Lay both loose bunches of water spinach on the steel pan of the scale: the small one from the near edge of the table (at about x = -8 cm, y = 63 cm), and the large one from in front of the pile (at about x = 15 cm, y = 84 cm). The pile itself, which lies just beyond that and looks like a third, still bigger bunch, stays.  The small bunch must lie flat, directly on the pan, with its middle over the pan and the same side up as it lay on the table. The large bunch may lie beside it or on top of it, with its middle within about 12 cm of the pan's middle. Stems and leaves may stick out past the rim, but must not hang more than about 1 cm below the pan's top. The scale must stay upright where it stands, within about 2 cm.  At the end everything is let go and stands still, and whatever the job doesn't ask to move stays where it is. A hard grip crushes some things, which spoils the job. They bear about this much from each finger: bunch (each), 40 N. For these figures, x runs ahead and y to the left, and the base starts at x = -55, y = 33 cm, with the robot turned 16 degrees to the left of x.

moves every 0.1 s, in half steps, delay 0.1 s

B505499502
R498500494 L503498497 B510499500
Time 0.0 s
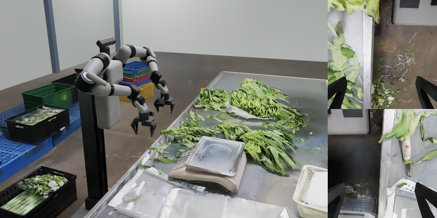C520 R474687642499600500595501469089e407599606 L502687730499600502404499528089e469599796

R498500494 L503498497 B514499500
L504498499 B518498500
L504498499 B518498500
L504498499 B519497501
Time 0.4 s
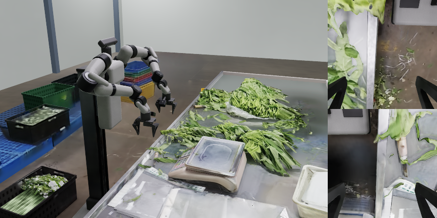C520 R477687641499600500595501469089e410599605 L505687729499600502404499528089e472599795

B519497500
B519497500
B519497500
B518497500
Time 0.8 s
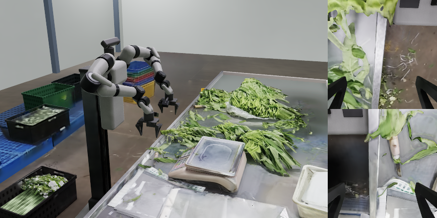C520 R481687639499600500595501469089e414599603 L509687727499600502404499528089e476599794

B518497500
B518498500
B519498500
B519498500
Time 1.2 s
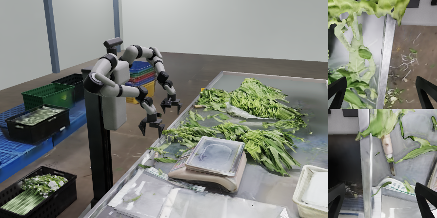C520 R485687637499600500595501469089e419599601 L514687725499600502404499528089e480599792

B519497501
B519497501
B518497500
B518497500
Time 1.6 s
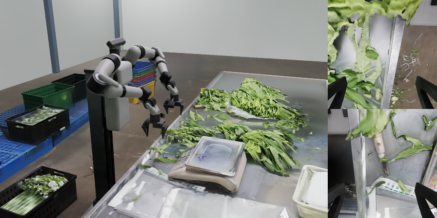C520 R490687635499600500595501469089e423599599 L518687723499600502404499528089e485598790

B518497500
B519497500
B519498500
B519498500
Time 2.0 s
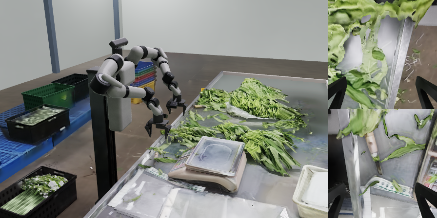C520 R494687633499600500595501469089e427599597 L522687721499600502404499528089e489598788

B519498500
B519497500
B518497500
B518497500
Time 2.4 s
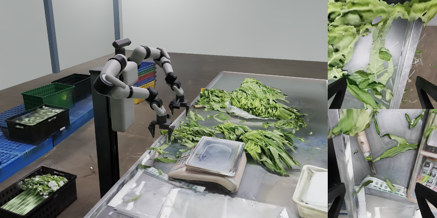C520 R499687631499600500595501469089e432599595 L527687719499600502404499528089e494598786

B518497500
B519497500
B519497500
B519498500
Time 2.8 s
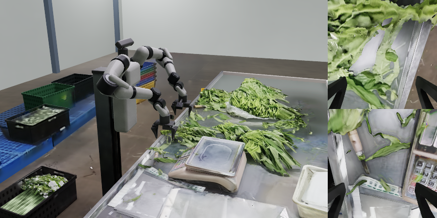C520 R503687629499600500595501469089e436599593 L531687718499600502404499528089e498598784

B519498500
B519498500
B518497500
B518497500
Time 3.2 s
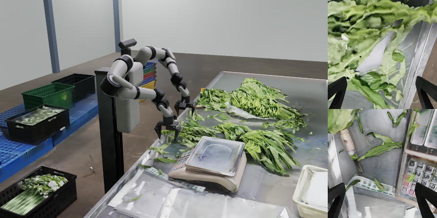C520 R507687627499600500595501469089e441599591 L536687716499600502404499528089e502598782

B518497500
B519497500
B519497500
B514498500
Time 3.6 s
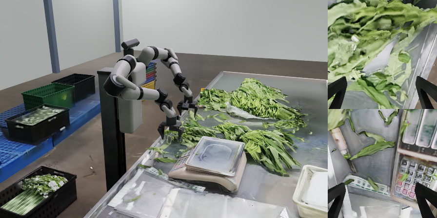C520 R512687625499600500595501469089e445599590 L540687714499600502404499528089e506598780

B509498500
hold
hold
hold
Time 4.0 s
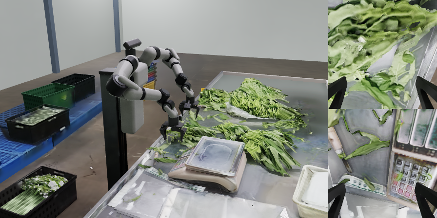C520 R514687624499600500595501469089e447599588 L542687713499600502404499528089e509598779

hold
R511500528500482500500 L521502519496492499500
R522502554500464500500 L544504538494484500500
R531502578502450499500 L570508566492476501500
R535500577502448499500 L575510575488472502500
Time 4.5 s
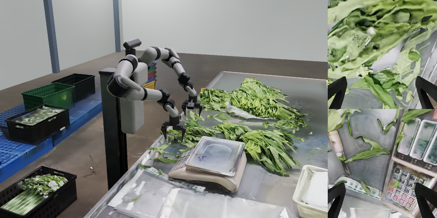C520 R516687631499600500599501484089e451600589 L549687717500600498402500521089e507597781

R535500577500448500500e563494520 L581510583487468500500
R533500577499448498500e566492523 L581512583487468500500
R540496578499448496500 L583512581487470500500
R538498578499448498500 L582512579487470500500
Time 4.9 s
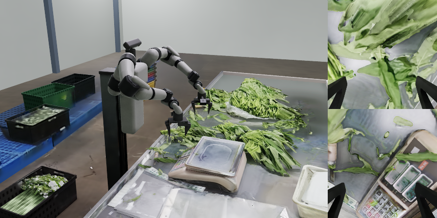C520 R522688646499600500598501520089e462600592 L566689733501599489400501500089e505596783

R533502577500448500500 L581510577487470500500
R530502579500448500500 L583512574485470500500
R531502578500448500500 L572512559486474502500
R531500578500448500500 L558512549489478504500
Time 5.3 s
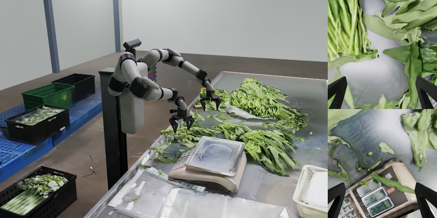C520 R528689662498600500584501554089e474603597 L584690750507598481403503477089e506599783

R534500579499450498500 L541510531490486503500
R534500579499450498500 L534508521490488501500
R532500580499448498500 L514506506494494502500
R534500579499448498500 L501504497
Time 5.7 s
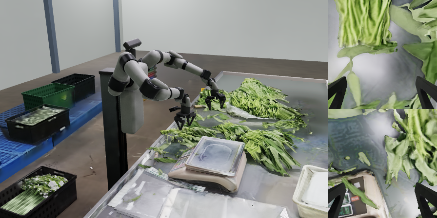C520 R534689677499600499560501580089e486607605 L593691758509597477406501467089e509604782

R530500581500448500500 L497500490
R531502583500448500500 L498500492
R529502583500448500500 L498500492
R529502583500450500500 L498500492
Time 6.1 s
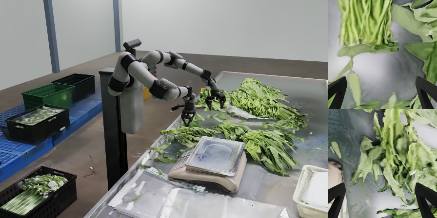C520 R540690691499600499527501596089e496611617 L593691759509597477406500466089e510604782

R525500576502454499500 L500500494
R522500569502460499500
R513500540502478499500
R504500520502494499500
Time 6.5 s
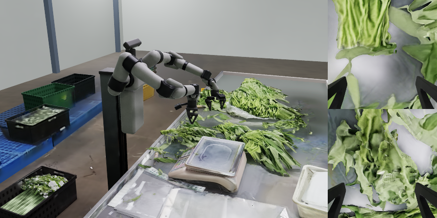C520 R545690703499600498499502600089e503614629 L593692757508597476406500467089e510605782

R497500505
hold
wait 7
R501526496
R499554490
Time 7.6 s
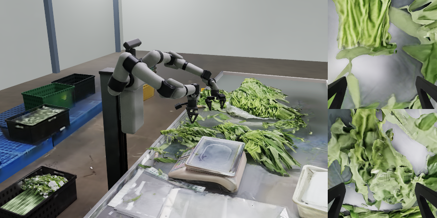C520 R545690706500600500496500600089e504615631 L593691757508597476406500467089e510605782

R496572489
R494576487
R495562497
R496556501
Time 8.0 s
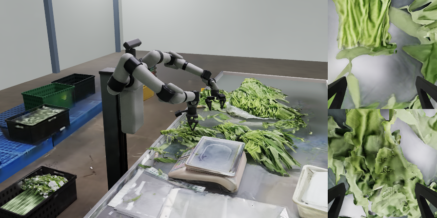C520 R546703704500600500497500600089e504621632 L593691757508597476406500467089e510605782

R496548501
R496544501
R497536499498500501494
R497532499498500501494
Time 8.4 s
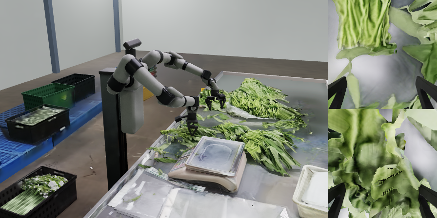C520 R546712704500600500497500600088e503626634 L593691757508597476406500467089e510605782

R497520499498500501489
R497510499498500501489
R499504498498500501489
R499504498498500501489
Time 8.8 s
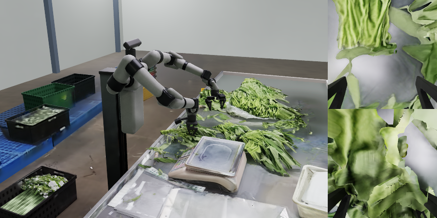C520 R545715704500600500497500600072e503627636 L593691757508597476406500467089e510605782

R499504496498500501489
R499504496498500501489
R499504496498500501489
R499502498500500500489
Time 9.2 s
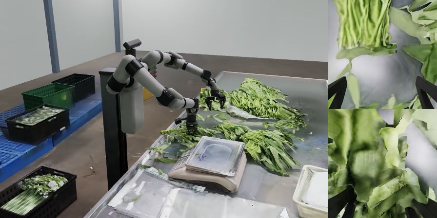C520 R545715704500600499497501600054e503627636 L593691757508597476406500467089e510605782

R499502498500500500489
R500502500500500500489
R500482500500500500489
R500462500500500500489
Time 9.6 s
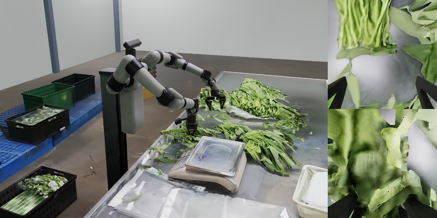C520 R545715704500600499497501600036e503627636 L593691757508597476406500467089e510605782

R501430502500500500489
R505412496499502498489
R511388496499506496489
R511378494499510498489
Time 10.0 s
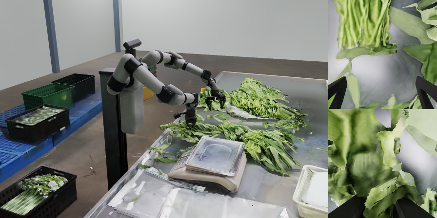C520 R543703704499600499496501600024e503621632 L593691757508597476406500467089e510605782

R502380474499522498489 L492504475
R496388449499534496494 L485506452
R484424411497540499494 L475512422
R479452389497542499494 L469516409
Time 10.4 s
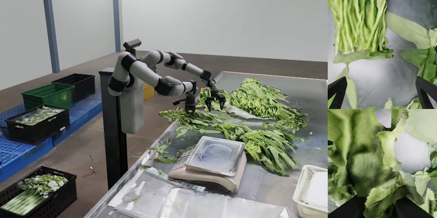C520 R542681699500600500511500599023e500609622 L591692752508597476406500466089e510605782

R475480382498540501505e430444419 L470512407
R473490389500538500500e428450431 L472510412
R479492414499530498500 L478510431
R485492433499524498500 L480510443
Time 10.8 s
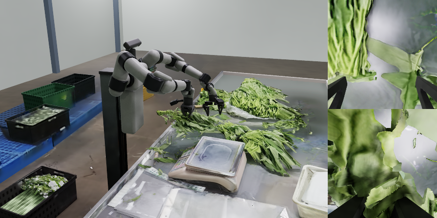C520 R536678678499600499536502593023e488600607 L586694734508597476406499467089e512607780

R494490468502514499500 L489508472
R498490492 L493504490
R501492502 L497504503
R501494504 L497504503
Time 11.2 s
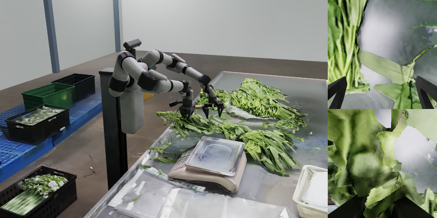C520 R535678671499600498544502590023e482597603 L585695728508597475405499467089e514609778

R501492504 L497504503
R501494504 L497504503
R501496502 L497504503
hold
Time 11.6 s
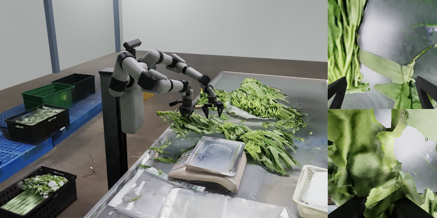C520 R535677671499600499544501590023e482597603 L584695728508597475406499467089e514609778

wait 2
B506499500
B510499500
B515498500
B518497500
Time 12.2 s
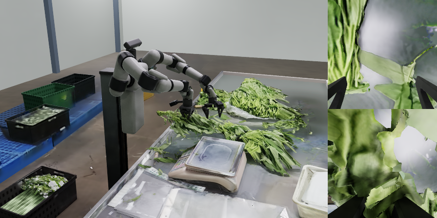C520 R536677671499600499544501590023e483597603 L585695728508597476406499467089e515609778

B518497500
B519496500
B519496500
B519496500
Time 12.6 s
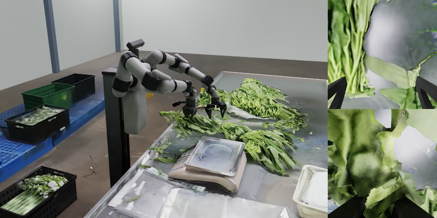C520 R540677669499600499544501590023e487597601 L589695726508597476406499467089e519609776

B519496500
B518497500
B518497500
B518497500
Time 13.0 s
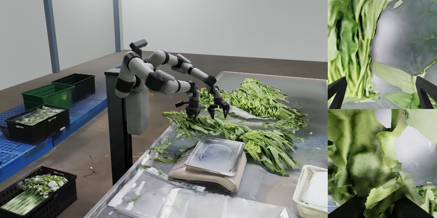C520 R544677667499600499544501590023e491597598 L594695724508597476406499467089e523609774

B518497500
B519496500
B519496500
B519496500
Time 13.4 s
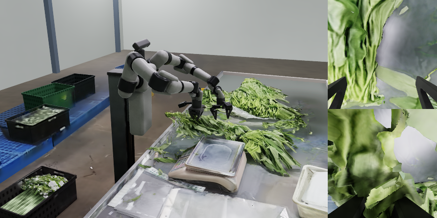C520 R548677665499600499544501590023e495597597 L597695722508597476406499467089e527609772

B519496500
B518497500
B518497500
B518497500
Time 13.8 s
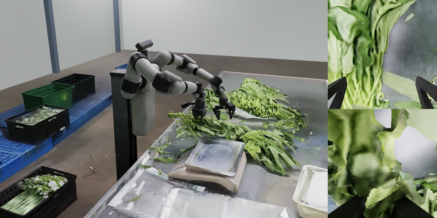C520 R552677663499600499544501590023e499597595 L602695720508597476406499467089e531609770

B518497500
B519496500
B519496500
B519496500
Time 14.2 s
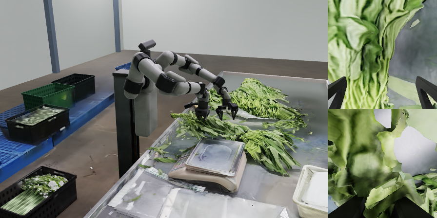C520 R557677661499600499544501590023e504597592 L606695717508597476406499467089e536609767

B518496500
B518497500
B518497500
B518497500
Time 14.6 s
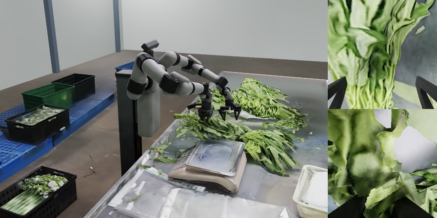C520 R561677658499600499544501590023e509597590 L611695715508597476406499467089e540609765

B519497500
B514497500
B509498500
hold
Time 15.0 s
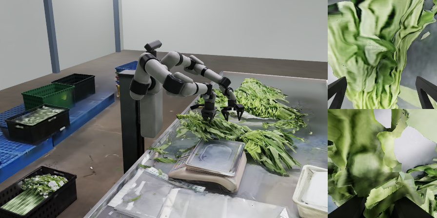C520 R565677657499600499544501590023e512597588 L615695713508597476406499467089e544609763

hold
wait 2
R495500477500512500500 L505524503
R487500452500524500500 L512548505
R479500423498540501500 L511562503
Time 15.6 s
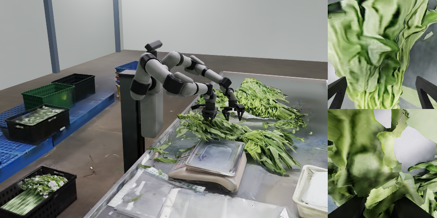C520 R566677655500600500546501589023e512596587 L616696714508597476406499466089e545609763

R473502410498548501500 L506560494
R473500404500550500500 L508548493
R473498402500550500500 L508542493
R472498400500550500500 L506538494
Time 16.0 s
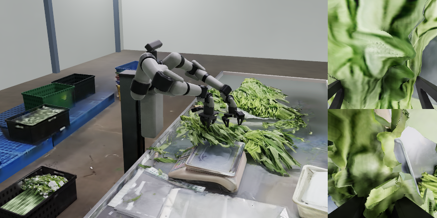C520 R561677636499600499574501567023e498591581 L616709715507597477406498466089e546617761

R471498402500550500500 L504534494
R471498402500552500500 L505528496497500499494
R471500404500552500500 L507524496497500499494
R472504406500550500500 L507512496499500498489
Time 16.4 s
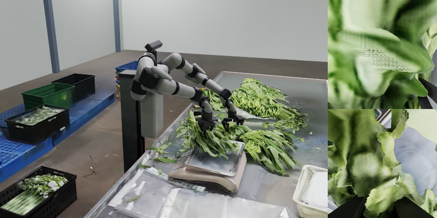C520 R556677616499600499594501535023e484587578 L616716715507597476406498466085e547621759

R472508406500550500500 L506502494499500498489
R474524420500544500500 L507496496499502498489
R478536431500538500500 L507496496499502498489
R483544466501520504500 L506498498499500498489
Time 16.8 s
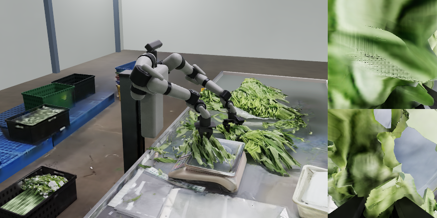C520 R553678599501600499600499504023e476585577 L616718715507597476406498466068e547623759

R489546487501506504500 L506498498499500498489
R495540497 L506498498499500498489
R497534503 L501500497499502498489
R500520500500498500540 L501500497500500500489
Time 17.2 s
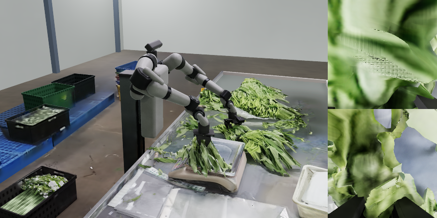C520 R551686596499600501600501497023e477588576 L617717715507597476406498466050e547623758

R499510498498498501540 L500500500500500500489
R497506499498498501529 L500478500500500500489
R498506501500500500510 L501458504500500500489
R497478499 L501430502500500500489
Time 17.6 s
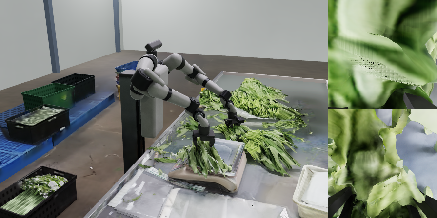C520 R551687596499600500600501498063e477588576 L617716714507597476406498466035e547622759

R496448499 L504406501500500500489
R496418501 L506390498499500498489
R503404501 L504386499499500498494
R503410501 L501386502500500500494
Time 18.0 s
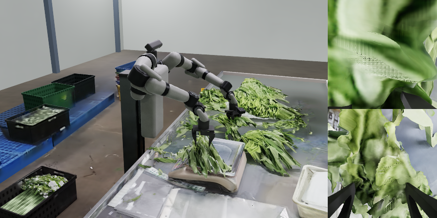C520 R550677595499600500600501497064e473584578 L617699714508597476406499466033e546612762

R498422501 L501386502500500500494
R497458503 L501390502500500500505
R499484504 L502394499
R496500506 L504434499
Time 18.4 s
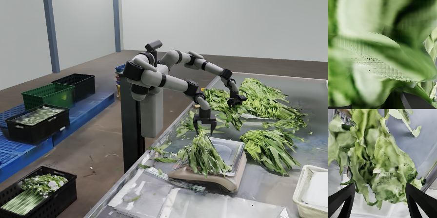C520 R551664595500600499600500497064e468579580 L617681714507597476406499466033e543602764

R494500506 L503470497
R494500506 L497494497
R494502508 L495496497
R497502505 L495496497
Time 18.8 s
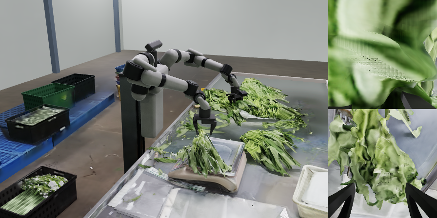C520 R551664595500600499600500497064e468579580 L618673715508597476406500466033e542598764

L497496497
L497496499
L499496498
hold
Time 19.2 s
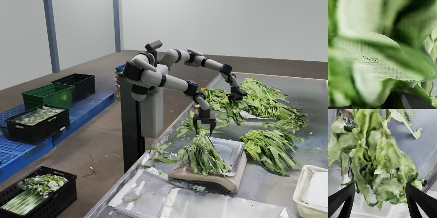C520 R551664595499600499600501497064e468579580 L618673714508597476406499466033e542598764

hold
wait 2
R478496490 L490500476
R458492482 L483500453
R437488466 L478498417499504498500
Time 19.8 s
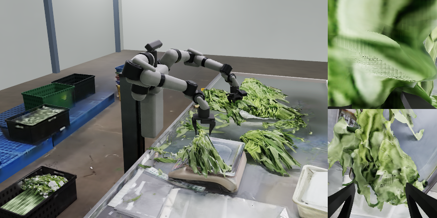C520 R548664595499600501600501498064e465578580 L616673713507597476406498465033e543598764

R425484456 L474496397499506498500
R419482448 L468494380497506499500
R416482447 L466496379499506498500
R422482453 L467496376499506498500
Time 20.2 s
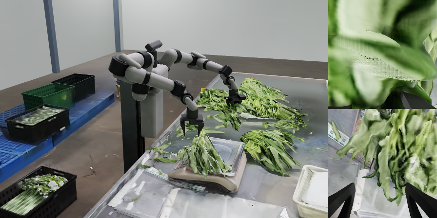C520 R533662589498600502600502499064e450575586 L609673694506597477406498467033e549603758

R428484458 L469492376497506497500
R443486466 L470490373497506497500
R453488471 L467492374497504497500
R475492481 L464496373496504499500e537542411
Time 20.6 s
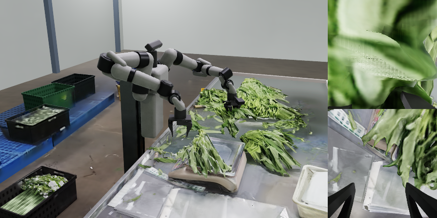C520 R519660582499600501600501498064e437574594 L602672670506597477405499470033e557612745

R490498488 L465498375496504499500e531536404
R498498492 L468492378499506498500
R500498494 L464490373497506499500
R500498494 L463492371496504499500
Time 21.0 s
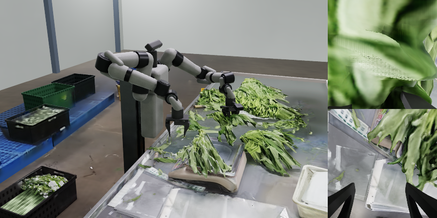C520 R517659581499600501600501497064e434574596 L595672647505597477404498472033e563620726

R500498494 L463494377497504499500
R501500496 L461514384499506498500
L461530391499506498500
L477548428e493482445
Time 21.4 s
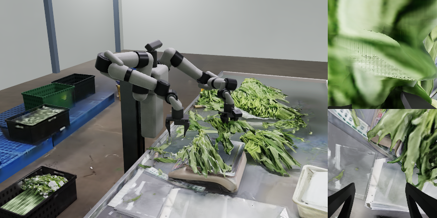C520 R517659580499600500600501498064e434574596 L588673624504597477403498475033e564623707

Re496510499 L489558459e497478476
Re496510499 L503548491
R506492494 L509538495
R506494498 L503532495
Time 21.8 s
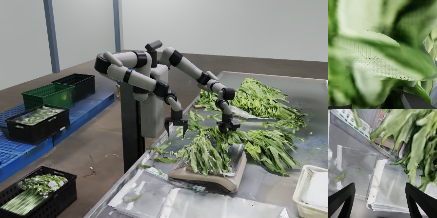C520 R517659580499600500600501497064e433575596 L586683617505597477403499475033e563621700

R495506504 L499534498e499490498
R495506504 L499524498500500500533e499482498
L500506500500500500533
L498504501500500500521
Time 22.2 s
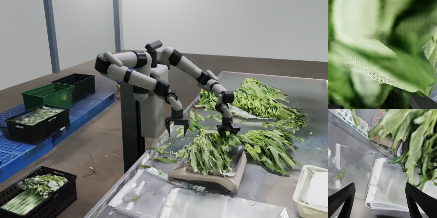C520 R517659580499600500600501498064e434575596 L587687617506597476403500476052e562619699

L496508501
L496508501
L496508501
L498506501
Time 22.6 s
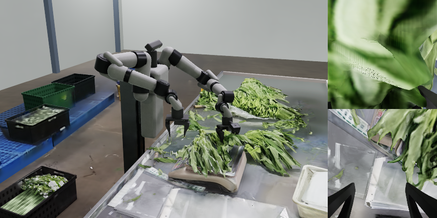C520 R517659580499600499600501498064e434575596 L586687617506597476403500476064e562619699

L498504501
L500504500
hold
hold
hold
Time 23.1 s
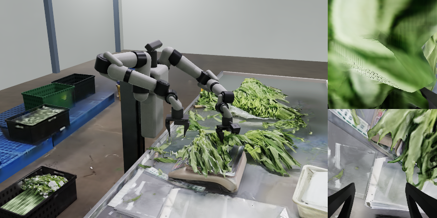C520 R517659580499600500600501498064e434575596 L586688617506597476403500475064e562619699

hold
L500470500
L500442500
L503404501
L509382503e504416507
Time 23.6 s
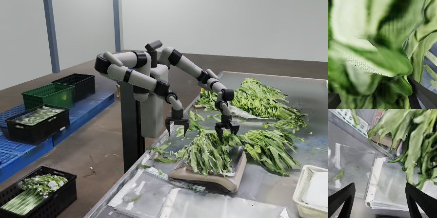C520 R517659580499600500600501498064e434575596 L585684616504597476403498476064e563618699

L508394537e506406540
L512408570
L513454607
L512486624e489444617
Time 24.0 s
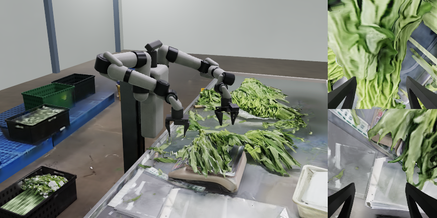C520 R517659580499600500600501498064e433575596 L584663621504597474403498477064e564603706

L509498625e478438614
L507486615
L509482587
L506492572e469462562
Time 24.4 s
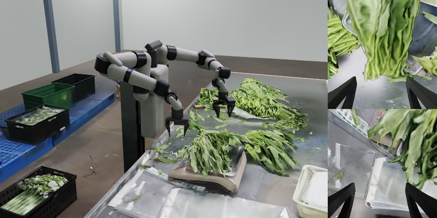C520 R517659580499600500600501498064e433575596 L584661647505597476403499476064e560593728

L506496540e479470532
L507492515
L508490498
L503492495
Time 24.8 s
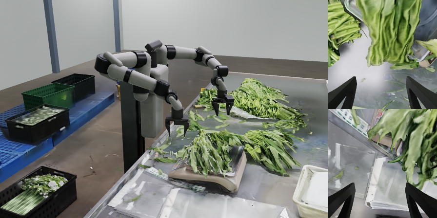C520 R517659580499600500600501498064e433575596 L584662655505597477403499475064e557590735

L503492495
L503492495
L503492497
L501494497
hold
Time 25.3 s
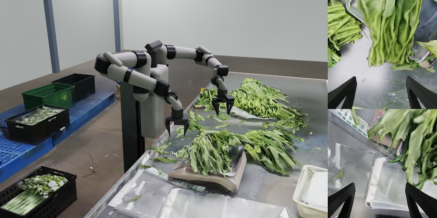C520 R517659580499600500600501498064e433575596 L585661654505597476403499475064e557590735

hold
hold
hold
hold
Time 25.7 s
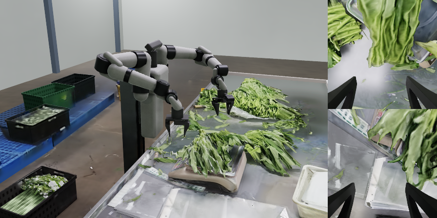C520 R517659580499600500600501498064e433575596 L585661654505597476403499475064e557590735

hold
hold
hold
hold
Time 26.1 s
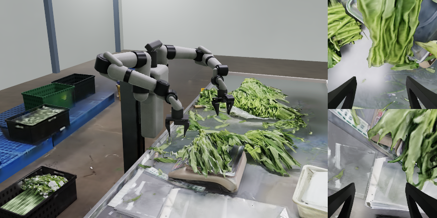C520 R517659580499600500600501498064e433575596 L585661654505597476403499475064e557589735

hold
hold
hold
hold
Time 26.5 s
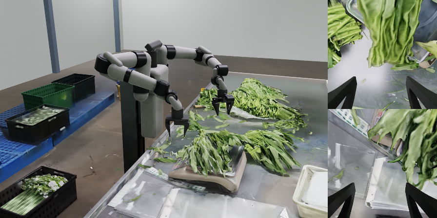C520 R517659580499600500600501498064e433575596 L585661654505597476403499475064e557589735

done
